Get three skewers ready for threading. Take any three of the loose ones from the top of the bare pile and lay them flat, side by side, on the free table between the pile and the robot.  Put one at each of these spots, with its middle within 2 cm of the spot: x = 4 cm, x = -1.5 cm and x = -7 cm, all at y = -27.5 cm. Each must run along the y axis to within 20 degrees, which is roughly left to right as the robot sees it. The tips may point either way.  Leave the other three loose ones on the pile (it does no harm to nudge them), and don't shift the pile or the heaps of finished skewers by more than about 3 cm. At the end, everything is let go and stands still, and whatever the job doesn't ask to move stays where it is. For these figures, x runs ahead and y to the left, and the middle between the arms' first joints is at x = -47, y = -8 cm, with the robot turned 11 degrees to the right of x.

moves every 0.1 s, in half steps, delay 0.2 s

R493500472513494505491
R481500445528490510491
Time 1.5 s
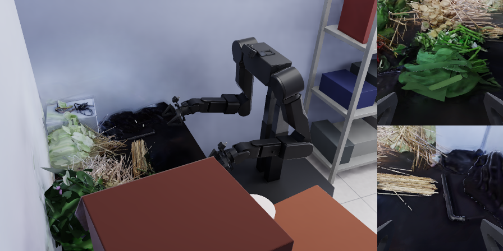C534 R467781676411533468466500594100e576782727 L524785577412537470468502595099e642778606

R485500446519490507495
R481504445518490504491
R478512441528490506491
R479510440522490504500
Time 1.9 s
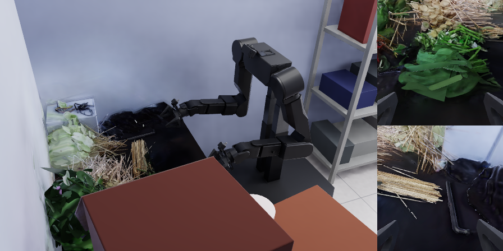C534 R465780669410532469463484592088e571782725 L524785577412537470468502595099e642778606

R477504439524490504490
R477510433532488507490
R475510421532484505485
R475510426535484504491
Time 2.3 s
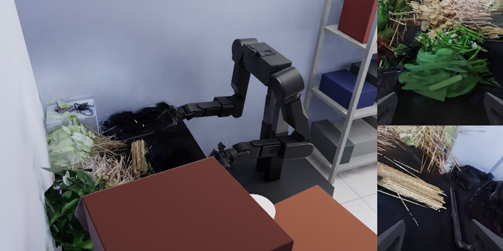C534 R460781659410533471459465584073e562782722 L524785577412537470468502595099e642778606

R476512434537484504486
R476514441537484503491
R474514448537486503486
R472512454537486503491
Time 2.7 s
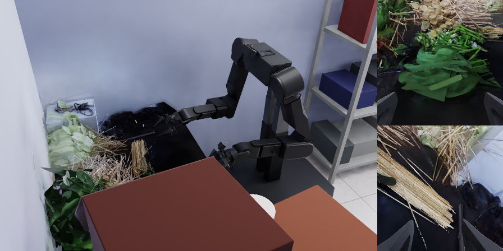C534 R456782646412538470452444568052e549779717 L524785577412537470468502595099e642778606

R474514459537486498486
R474516465539486497490
R472514471537486496485
R472514477538486494491
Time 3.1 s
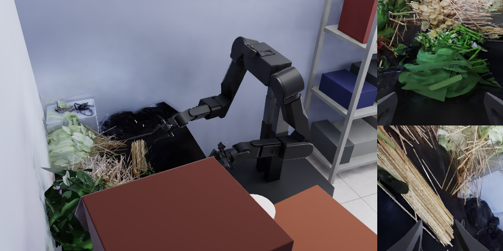C534 R452784635416546471446430546033e538775712 L524785577412537470468502595099e642778606

R470516488537486492486
R469516491537486490491
R468516499537488485500
R470516500532488482500
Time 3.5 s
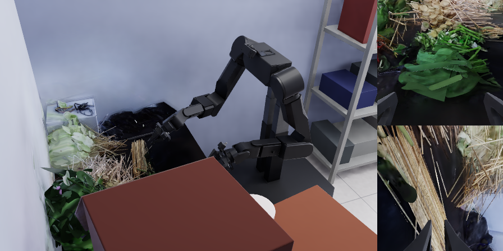C534 R449786629422557474438424520012e526769708 L524785577412537470468502595099e642778606

R471516505529490478500
R473520505530492475500
R474520508527494471500
R476520507524496468500
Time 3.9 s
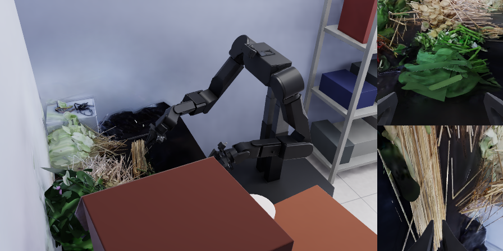C534 R444789629434573483427432497009e515760703 L524785577412537470468502595099e642778606

R482518504520498467500
R481520510517500464500
R480520521516506465500
R484518522515508469500
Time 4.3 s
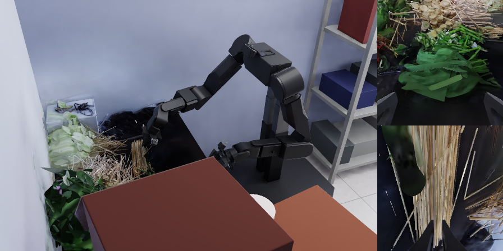C534 R441793631451587494415451482009e506749697 L524785577412537470468502595099e642778606

R495518513510506472500
R502518505504504482500
R506520502501502492500
R509520499
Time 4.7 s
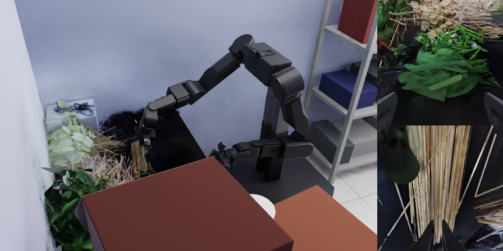C534 R437795635467594503407468481009e500738691 L524785577412537470468502595099e642778606

R511522500
R511522500
R510518501
R508512501
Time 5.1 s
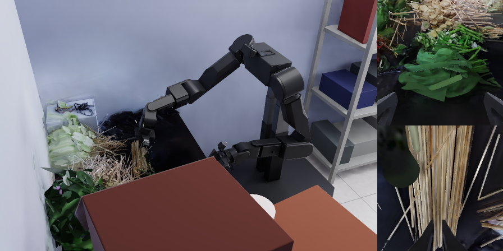C534 R437797634470595501406470482009e499737690 L524785577412537470468502595099e642778606

R505508498
R506508500
R506506500
R505504498
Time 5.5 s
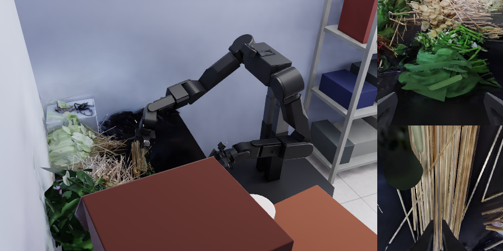C534 R438799635470595502406471482009e499737690 L524785577412537470468502595099e642778606

R503502497
hold
hold
hold
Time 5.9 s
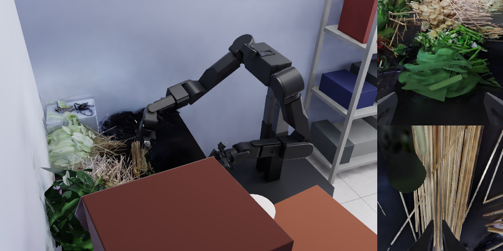C534 R438799634470595502406471482009e499737690 L524785577412537470468502595099e642778606

hold
R499508502
R502514501
R504516499500502500500
R505514498
R505510498
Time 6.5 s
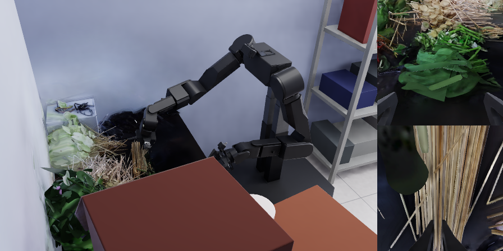C534 R438801635470595503406471482009e499737689 L524785577412537470468502595099e642778606

R503508499
R501508498
R503510499
R504512499
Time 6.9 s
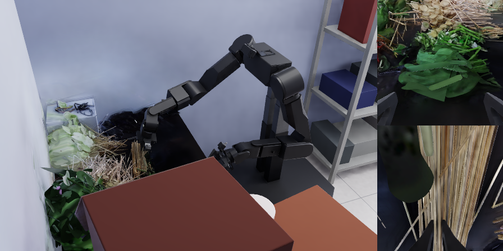C534 R439803635470595503406471483009e500738689 L524785577412537470468502595099e642778606

R502508501
R504508501e497494497
R504508501
R504510506
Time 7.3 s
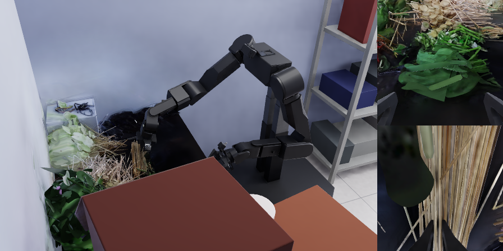C534 R439803634469595503406470482009e500738689 L524785577412537470468502595099e642778606

R503508510
R503508510
R504508508
R504508508
R504508506
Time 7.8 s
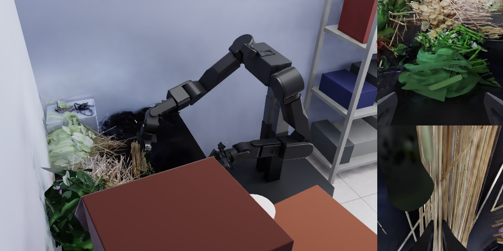C534 R439803634468595503407469482009e500737689 L524785577412537470468502595099e642778606

R503508503
R507512505502502494500
R509514505502502494500
R507516511503502497495
R507514509503500497495
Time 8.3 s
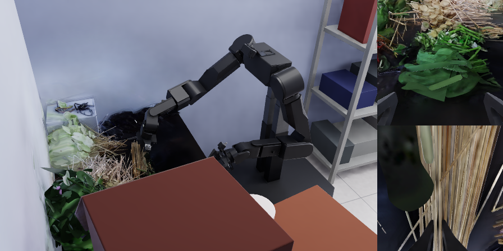C534 R439803633470595502406470483009e499737688 L524785577412537470468502595099e642778606

R507514509
R506510508
R505510510
R506510508
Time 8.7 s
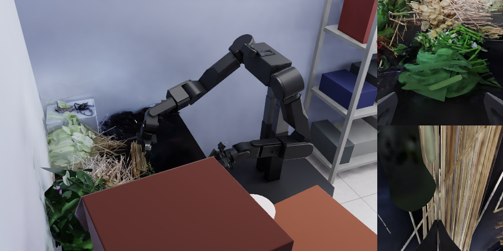C534 R439804634470595502406471483001e499737688 L524785577412537470468502595099e642778606

R506510506
R506510506
R504496506
R502480505
R506462500497500501500
R510446495494500504500
R496452492491502507500
R479460493490502509500
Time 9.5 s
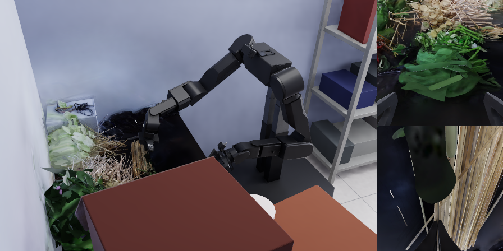C534 R444803635474596507405476480001e500739689 L524785577412537470468502595099e642778606

R479470499495502507500
R478472501495502507500
R478474501495502507500
R478474501495502507500
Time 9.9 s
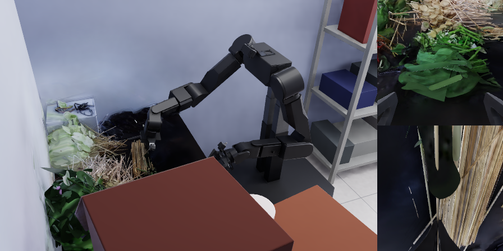C534 R445801634474596505405475480001e502742691 L524785577412537470468502595099e642778606

R484480503
R489484500
R492490497
R496494499
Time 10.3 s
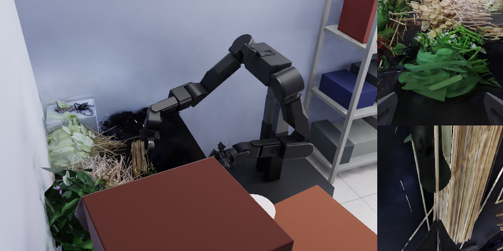C534 R443799634472596504405473481001e502742692 L524785577412537470468502595099e642778606

hold
hold
hold
hold
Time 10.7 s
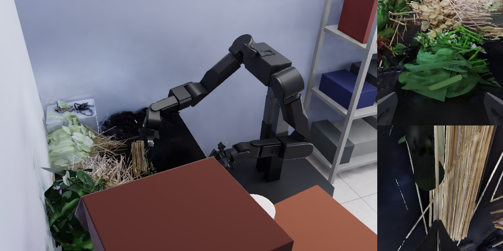C534 R443798634471596503406472482001e502743693 L524785577412537470468502595099e642778606

R521498512499496504500
R541496523499490508500
R561506530495488509500
R569506533495486509500
R561494526492486512500
R559490525492488512500
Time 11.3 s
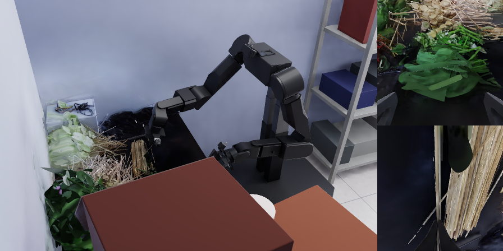C534 R451797640466594502408468476001e509753700 L524785577412537470468502595099e642778606

R564496529495490509500
R564504529495490507500
R564508529495492507500
R565508533495492507500
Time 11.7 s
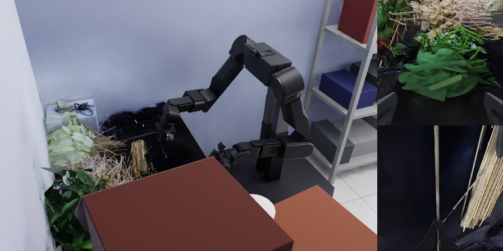C534 R462797646460592496413461470001e519763711 L524785577412537470468502595099e642778606

R568512530496492505500
R542508519
R535508510
R534508512
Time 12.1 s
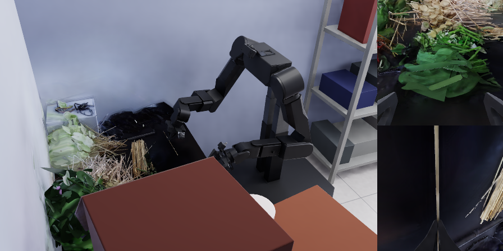C534 R474799653457590493416457467001e529769720 L524785577412537470468502595099e642778606

R540514518
R536518517
R523516508
R514516503
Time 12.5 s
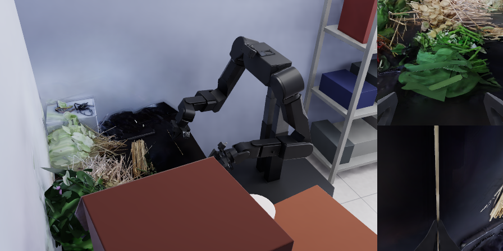C534 R479800656456590493417456466001e533772724 L524785577412537470468502595099e642778606

R513520507
R513522507
R511518504
R511518504e518510498
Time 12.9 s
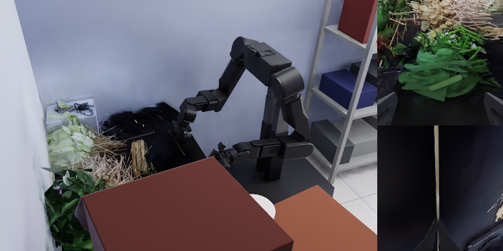C534 R481802657456590491416456468001e535772726 L524785577412537470468502595099e642778606

R512522502e518510496
R518522496
R510514497
R508510494
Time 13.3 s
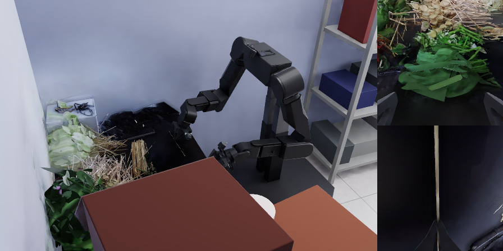C534 R481804658456589492417456467001e537773727 L524785577412537470468502595099e642778606

R510508495
R510508495
R510510495
R508510494
R508508496
R506504494
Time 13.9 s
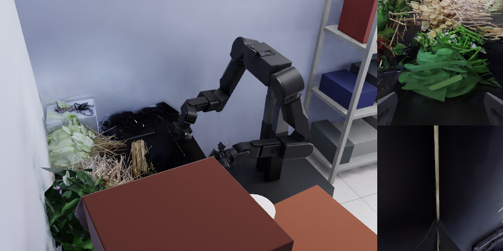C534 R482805659456589493417456467001e537773727 L524785577412537470468502595099e642778606

R506502494
R504502495
R501502496
hold
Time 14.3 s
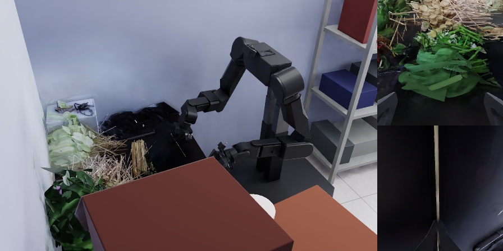C534 R482805658456590492416456467001e538773727 L524785577412537470468502595099e642778606

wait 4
R500500500499498502510
R500500500500498500510
R501500504502500501507
hold
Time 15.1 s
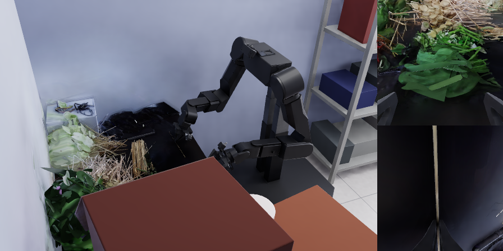C534 R482805658456589492417456467007e538773726 L524785577412537470468502595099e642778606

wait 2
R505488504
R509474505
R479468488
R445464468494502500500
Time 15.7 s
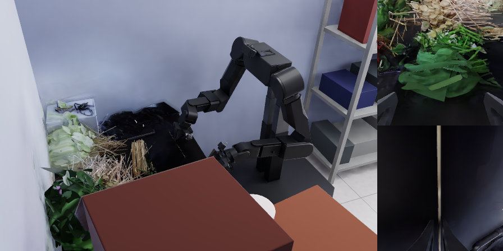C534 R483805659456590494417457466010e537773726 L524785577412537470468502595099e642778606

R449470469494504500500
R447478475499506497500
R449490476500506494500
R434482464498506495500
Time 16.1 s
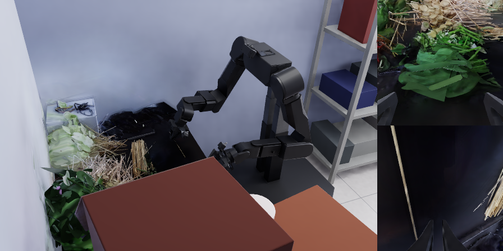C534 R476799655456589493417456466010e531771721 L524785577412537470468502595099e642778606

R426476463499508497500
R429486467502510494500
R437492469503510492500
R435494469501510492500
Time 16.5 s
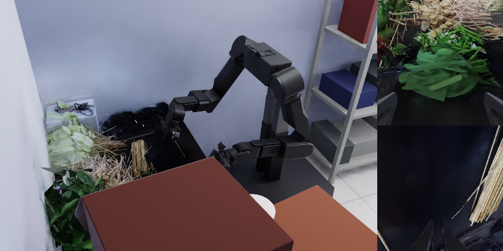C534 R465797649458591494414459469010e523766714 L524785577412537470468502595099e642778606

R433498468503510492500
R438500472505510493500
R439502468503510491500
R442508467506510489500
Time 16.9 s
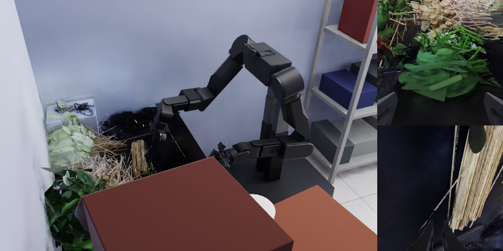C534 R452795644462592497411463476010e512757705 L524785577412537470468502595099e642778606

R446506473508508490500
R467504484506504494500
R477508492506506494500
R476512489505506493500
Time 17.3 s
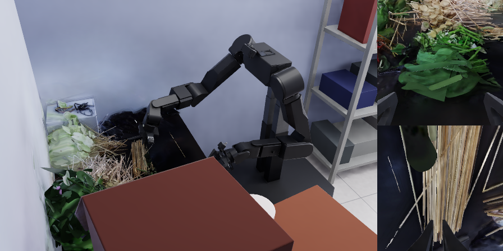C534 R440795637467594500408467481010e502744696 L524785577412537470468502595099e642778606

R476506485505504493500
R481492489
R496506499
R505520504
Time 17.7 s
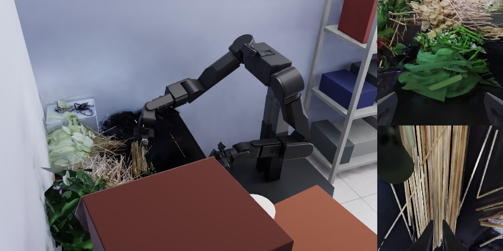C534 R435796635470596501406471483010e498735690 L524785577412537470468502595099e642778606

R508524503
R507518498
R507516498
R508516496
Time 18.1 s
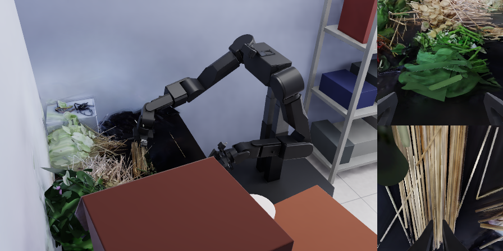C534 R435798636471596502406471484010e497733689 L524785577412537470468502595099e642778606

R510518497
R507514498
R506506496
R504502495
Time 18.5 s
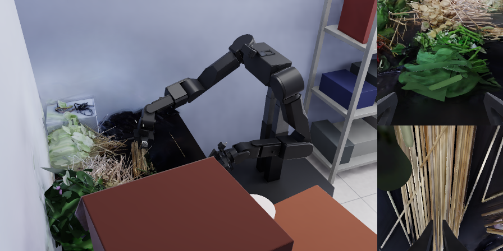C534 R435801636471596502406471484010e498734688 L524785577412537470468502595099e642778606

R502502494
R502502494
R503500497
R502496494
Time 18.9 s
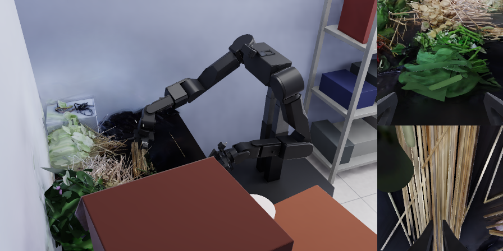C534 R436801636471596502405472484010e498734688 L524785577412537470468502595099e642778606

R499498496
hold
hold
hold
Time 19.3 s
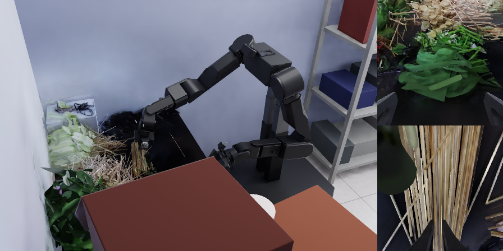C534 R436801636471596503406472483010e498734688 L524785577412537470468502595099e642778606

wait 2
R502502501
R504506501
R506512502
R504512501500498500500
R504512501
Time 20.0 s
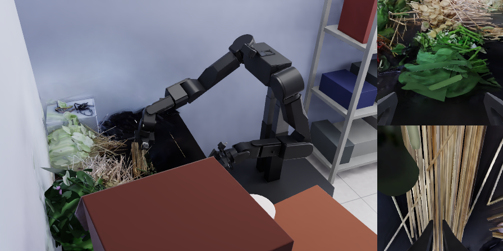C534 R437802636471596503405472483010e498734688 L524785577412537470468502595099e642778606

R503514503
R505514504
R506508502
R504506501
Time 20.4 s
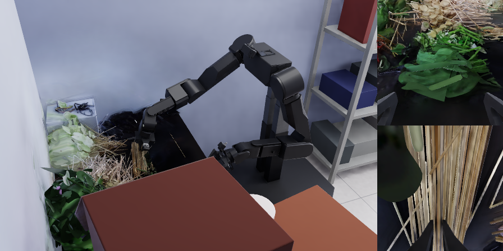C534 R437803635470595502406471482010e498734688 L524785577412537470468502595099e642778606

R506508502
R504508501
R504508501e499496497
R504506501
R504506506
R502506507
R502506505
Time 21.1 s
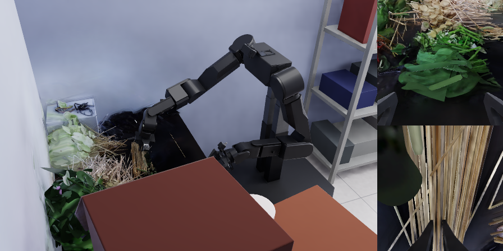C534 R436803635469595503406470482010e498734687 L524785577412537470468502595099e642778606

R502506507
R502506505
R503506503
R504506501
R504504501
R506508502501500496500
R509510503
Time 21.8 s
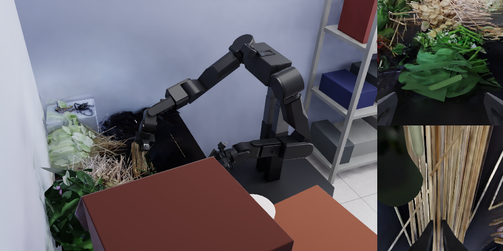C534 R437803635469595503406470482010e498734687 L524785577412537470468502595099e642778606

R506510508503502497495
R506510506501500496495
R504510508501500496495
R501508509
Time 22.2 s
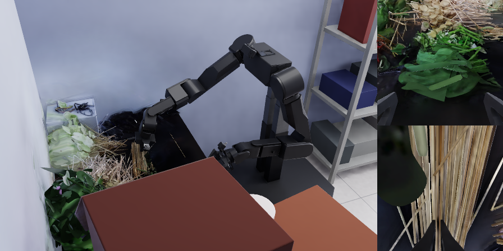C534 R437804635471596502406472482004e498734687 L524785577412537470468502595099e642778606

R501508509
R501508509
R501508509503502499509
R501508509
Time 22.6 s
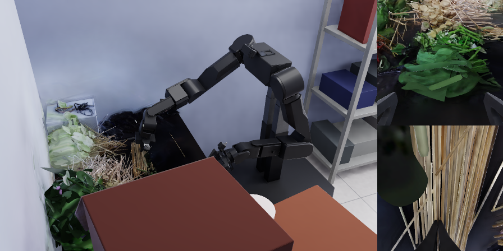C534 R437804635471596502406472482001e498734687 L524785577412537470468502595099e642778606

R499492508
R497478508
R501460503499500504500
R508444494496500505500
R493452495493500508500
R479462495492502510500
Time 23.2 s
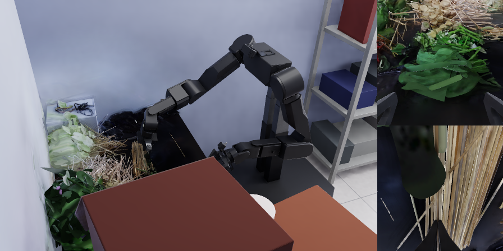C534 R442802636475597506405476480001e499736688 L524785577412537470468502595099e642778606

R478474501497502508500
R480476503498502506500
R481478506
R481478506498504506500
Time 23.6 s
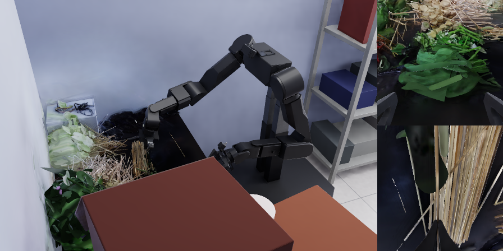C534 R443799634473596504405475480001e501740691 L524785577412537470468502595099e642778606

R484484503
R489488500
R496492499
R496494501
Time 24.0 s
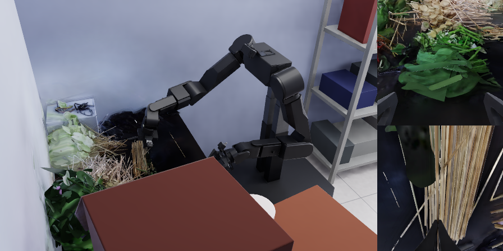C534 R441798635472596504406473481001e500740691 L524785577412537470468502595099e642778606

R498496499
hold
hold
hold
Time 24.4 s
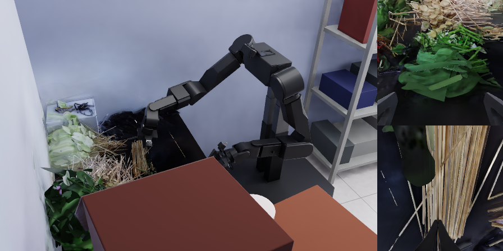C534 R441797635471596504406473481001e501740692 L524785577412537470468502595099e642778606

hold
R519498511499494504500
R539496522497488509500
R560506529492484510500
R570510531494482511500
R558496521493484513500
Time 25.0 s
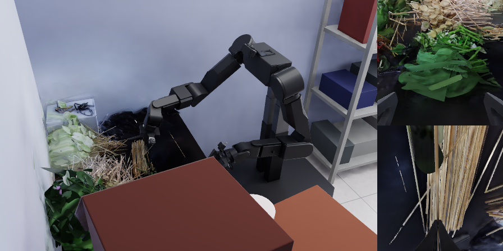C534 R444796638467594502408468477001e504746697 L524785577412537470468502595099e642778606

R559496519492488512500
R563506524494490511500
R566516530495490507500
R557520524497492503500
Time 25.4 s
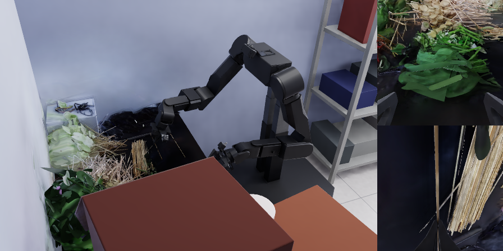C534 R456796644460591496413460470001e514759709 L524785577412537470468502595099e642778606

R545514518499494502500
R538514511
R533516508
R526522505
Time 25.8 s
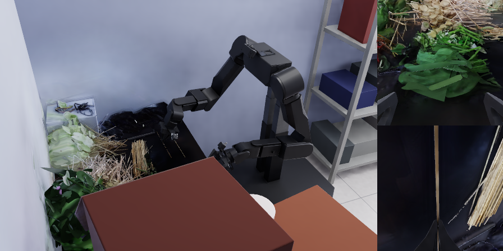C534 R465799650457590493416457467001e521765717 L524785577412537470468502595099e642778606

R520524505
R517524506
R514524507
R514520503
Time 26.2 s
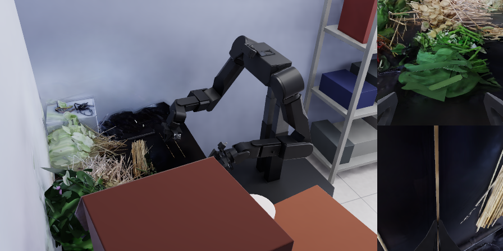C534 R468801651458590492416458467001e524767719 L524785577412537470468502595099e642778606

R515522501
R514524503
R516526503
R514522503
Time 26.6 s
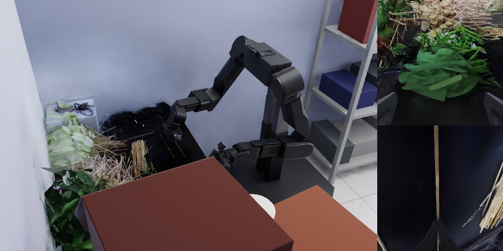C534 R468802651457590491416457468001e525767720 L524785577412537470468502595099e642778606

R512516502
R512516502
R512516502
R509514503
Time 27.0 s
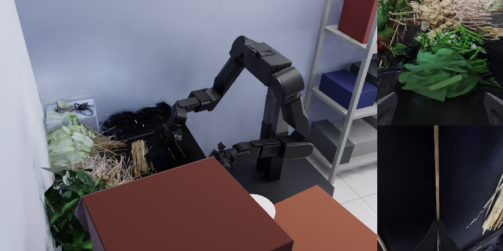C534 R469804651457590492416457468001e525767720 L524785577412537470468502595099e642778606

R504506501
hold
hold
R500500500499500502514
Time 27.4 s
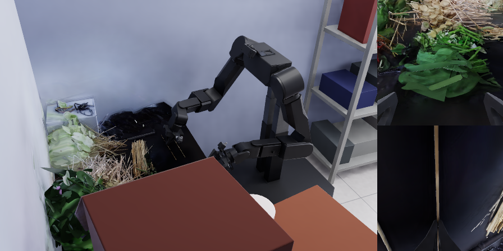C534 R470805651458590492416458467001e525767720 L524785577412537470468502595099e642778606

R500500500499500502510
hold
R502502501
hold
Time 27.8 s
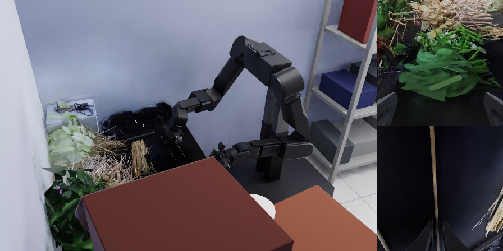C534 R470805651457590492416457467012e525767721 L524785577412537470468502595099e642778606

hold
R506488502
R509474505
R482464485
R445458470494504500500
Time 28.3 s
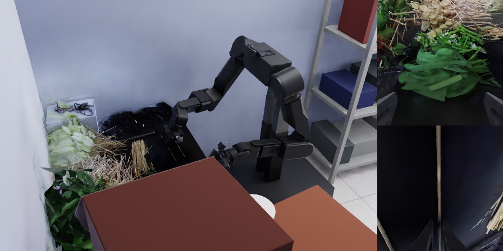C534 R471805652458590494416458465011e525767720 L524785577412537470468502595099e642778606

R424454458494508498500
R423462454495510496500
R446476449496508492500
R444486455499510491500
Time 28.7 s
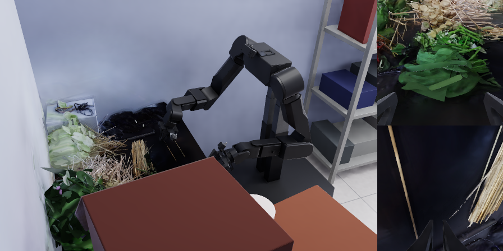C534 R461798651457590496415458467011e519763717 L524785577412537470468502595099e642778606

R437488455498512493500
R440486460500510494500
R445492457499510491500
R445502457501512492500
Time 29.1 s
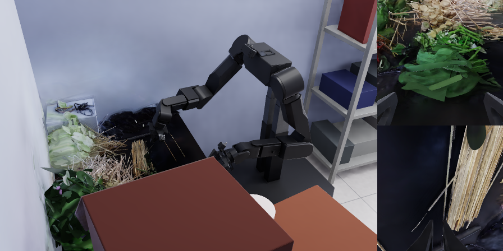C534 R449796644461592498412462473011e509754707 L524785577412537470468502595099e642778606

R453504458503512491500
R476500471505506493500
R483502475504504495500
R480506474502506494500
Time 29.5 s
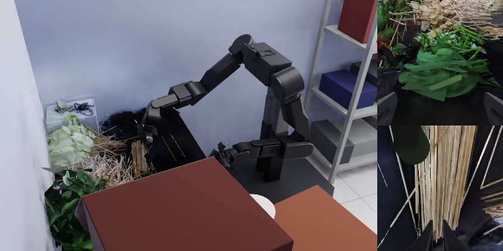C534 R438795639465594501408466481011e501742697 L524785577412537470468502595099e642778606

R480502472503506492500
R488488473
R502502484
R508516488
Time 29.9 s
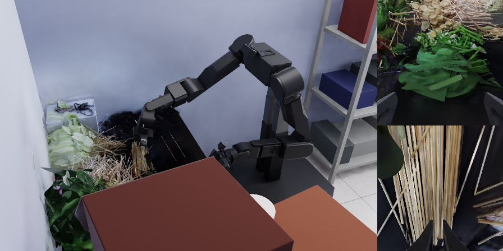C534 R433796636468595502406469484011e497734690 L524785577412537470468502595099e642778606

R513518488
R512514483
R511512481
R513514481
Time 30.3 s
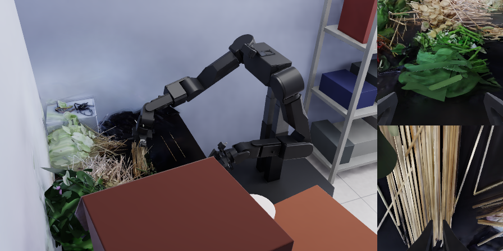C534 R433798637468595503406469485011e497732689 L524785577412537470468502595099e642778606

R514512479
R514508479
R510502478
R507498479
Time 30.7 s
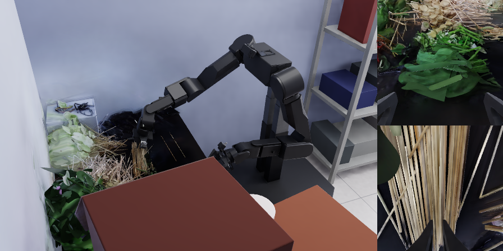C534 R434801637468595504406469485011e497733689 L524785577412537470468502595099e642778606

R507496479
R505494479
R505494479
R504496482
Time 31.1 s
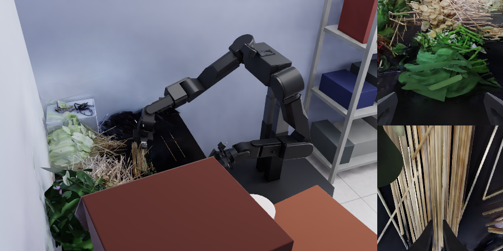C534 R434802637469595504406470484011e497733688 L524785577412537470468502595099e642778606

R501498492
hold
R498494499
R496494499
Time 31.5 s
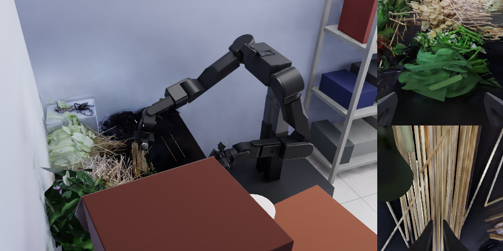C534 R435802635469595503406470484011e498733687 L524785577412537470468502595099e642778606

R497496497
hold
hold
hold
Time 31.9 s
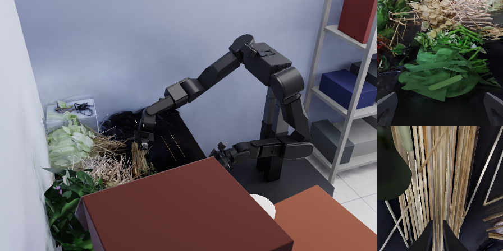C534 R435802635469595503406470484011e498733687 L524785577412537470468502595099e642778606

hold
R502504501
R502506501499498502500
R501508503
R501508503
R504514506
R506520508
R507524509
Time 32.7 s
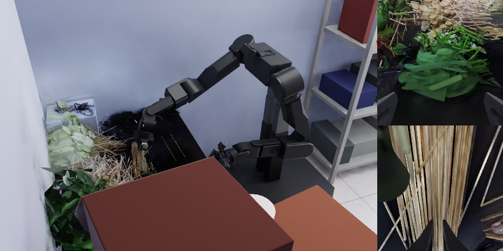C534 R435801634468595502407469483011e498733687 L524785577412537470468502595099e642778606

R507520509
R506514506
R504510506
R504510506
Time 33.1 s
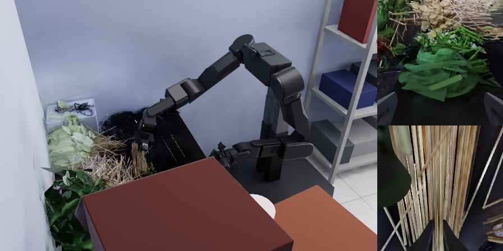C534 R435803634467594502407468483011e498733687 L524785577412537470468502595099e642778606

R505510504
R504510506
R505508504
R503506503
R501506503
R501504503
R505508504501500496500
R509512505
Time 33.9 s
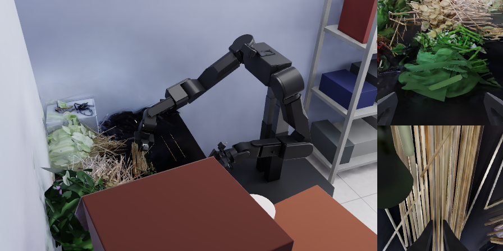C534 R435803634467594502407468483011e498734687 L524785577412537470468502595099e642778606

R507510505501500496495
R508510503501500496495
R505508504501502496495
R505508504
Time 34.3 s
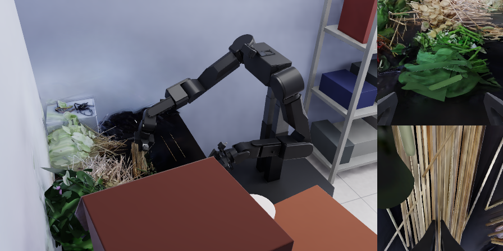C534 R435804634468595502407469483003e498733687 L524785577412537470468502595099e642778606

R505508504
R505508504
R505508504501500498509
R505506504
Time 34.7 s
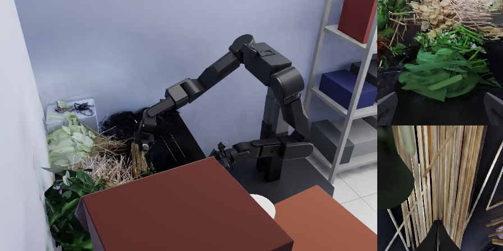C534 R435804635468595502407469483001e498733687 L524785577412537470468502595099e642778606

R503492503
R501476503
R506458494
R510444491492500504500
R494450494491502507500
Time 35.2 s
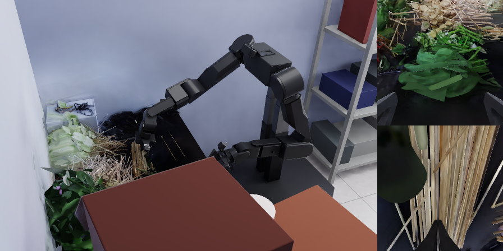C534 R438803636471595506406472480001e498734687 L524785577412537470468502595099e642778606

R485466495491502507500
R486478497492502504500
R488480498492502504500
R487482502495502502500
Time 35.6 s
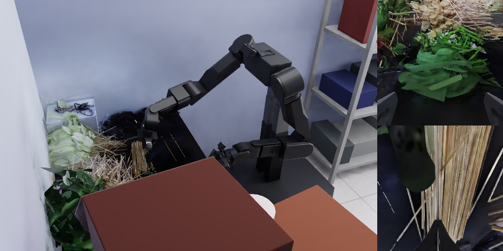C534 R440799635470595505406471480001e500739690 L524785577412537470468502595099e642778606

R489484502
R489486502
R492490499
R494492498
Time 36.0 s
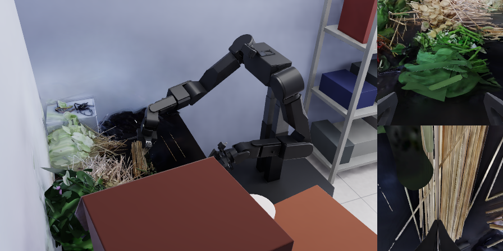C534 R439798635469595504406471481001e500739691 L524785577412537470468502595099e642778606

R496492499
R496494499
R498496499
hold
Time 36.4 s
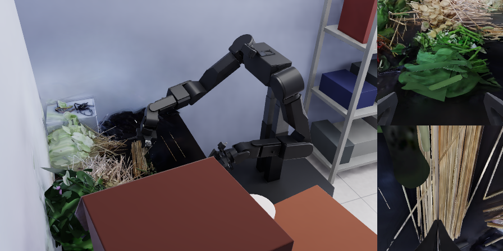C534 R439797635469595504406470482001e500739691 L524785577412537470468502595099e642778606

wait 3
R518498509499490502500
R536494517498482506500
R554506527497480508500
R567518532498480506500
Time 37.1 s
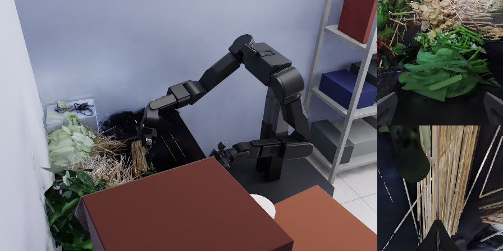C534 R440795635467594502408469478001e501741694 L524785577412537470468502595099e642778606

R555508519495484507500
R542510515496490505500
R536514513497492503500
R532518511
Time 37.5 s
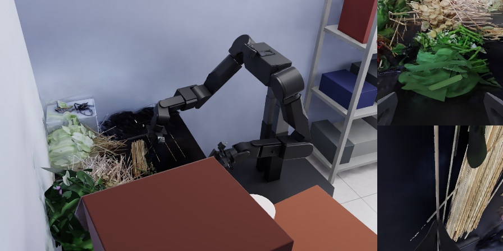C534 R451798641465593497412465468001e508753705 L524785577412537470468502595099e642778606

R530524512
R523524506
R516520503
R513522507
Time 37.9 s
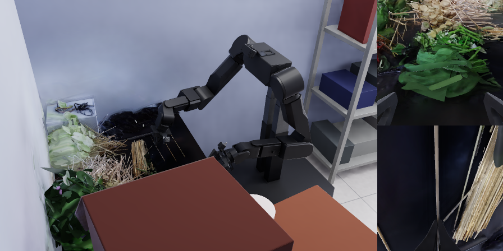C534 R456800643463593495413464466001e512757709 L524785577412537470468502595099e642778606

R514524509
R513522507
R509522505
R509524505
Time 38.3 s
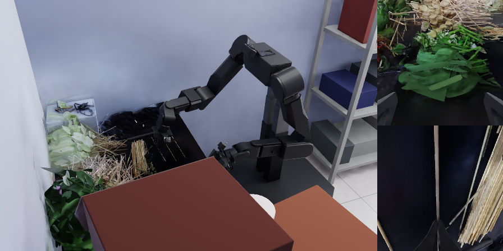C534 R457802644464593493413464467001e513758710 L524785577412537470468502595099e642778606

R511524506506498500500
R512522508506498500500
R511520506504498499500
R508518507504498499500
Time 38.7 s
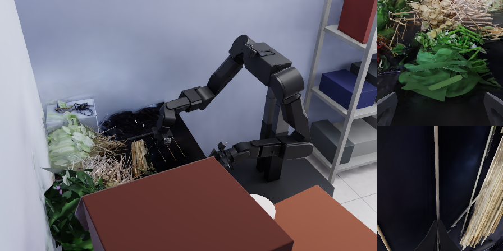C534 R457803644463593493413463467001e514759710 L524785577412537470468502595099e642778606

R507514505506498500500
R509514505506498500500
R508512501
R506508502
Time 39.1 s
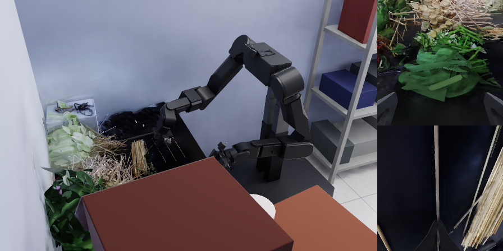C534 R457804644463593493413463467001e514759711 L524785577412537470468502595099e642778606

R502504501
hold
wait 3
R501500498500500500514
R501500498500500500510
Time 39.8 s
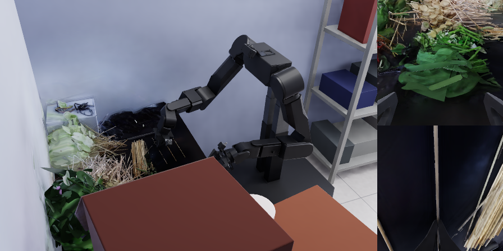C534 R458805645463593494413464466001e514759711 L524785577412537470468502595099e642778606

R501500498500500500504
hold
hold
hold
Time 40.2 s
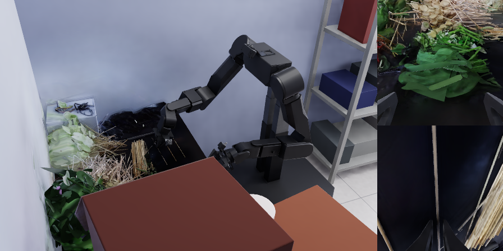C534 R458805645463593494413464466011e514759711 L524785577412537470468502595099e642778606

R504486499
R508472503
R511450498492500504520
R505430498487500512520
R507420492485500518536
R512418491486500521526
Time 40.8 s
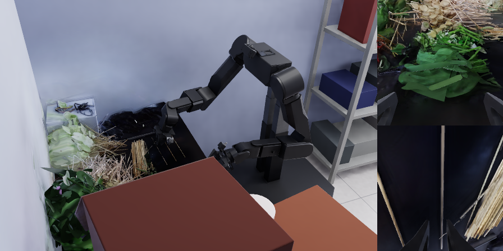C534 R460800646461592497414463464025e516761712 L524785577412537470468502595099e642778606

R510430491485500518533
R507440492486500516522
R503464499492500510511
R497482501494500504500
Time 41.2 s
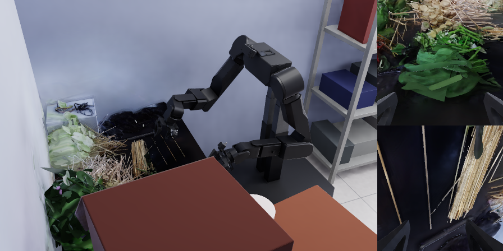C534 R463788645450586491420450466069e519763713 L524785577412537470468502595099e642778606

R496492505
R495494507
R495494507
R495494509
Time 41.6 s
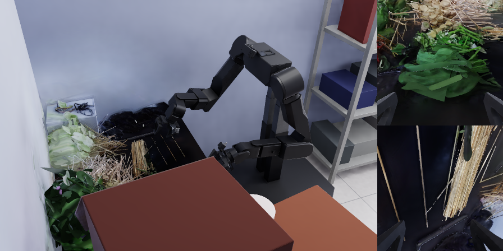C534 R463785644448585488422447467075e520764713 L524785577412537470468502595099e642778606

R495496509
R496498505
hold
hold
hold
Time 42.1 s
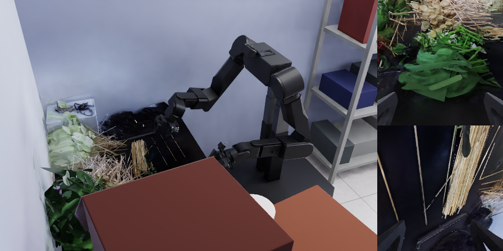C534 R463785645448584488422447468075e520764714 L524785577412537470468502595099e642778606

hold
hold
hold
hold
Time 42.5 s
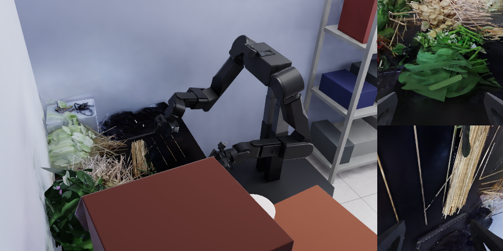C534 R463784645448584488422447468075e520764714 L524785577412537470468502595099e642778606

hold
hold
hold
hold
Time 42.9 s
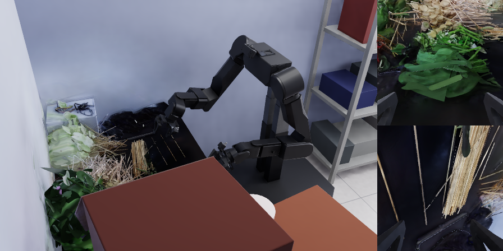C534 R463784645448584488422447468075e520764714 L524785577412537470468502595099e642778606

hold
hold
hold
hold
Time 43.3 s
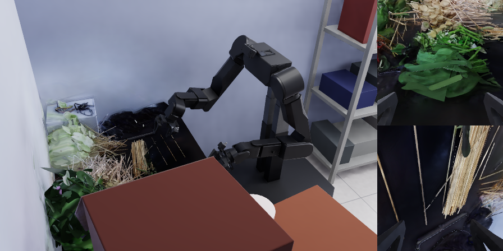C534 R463784645448584488422447468075e520764714 L524785577412537470468502595099e642778606

done
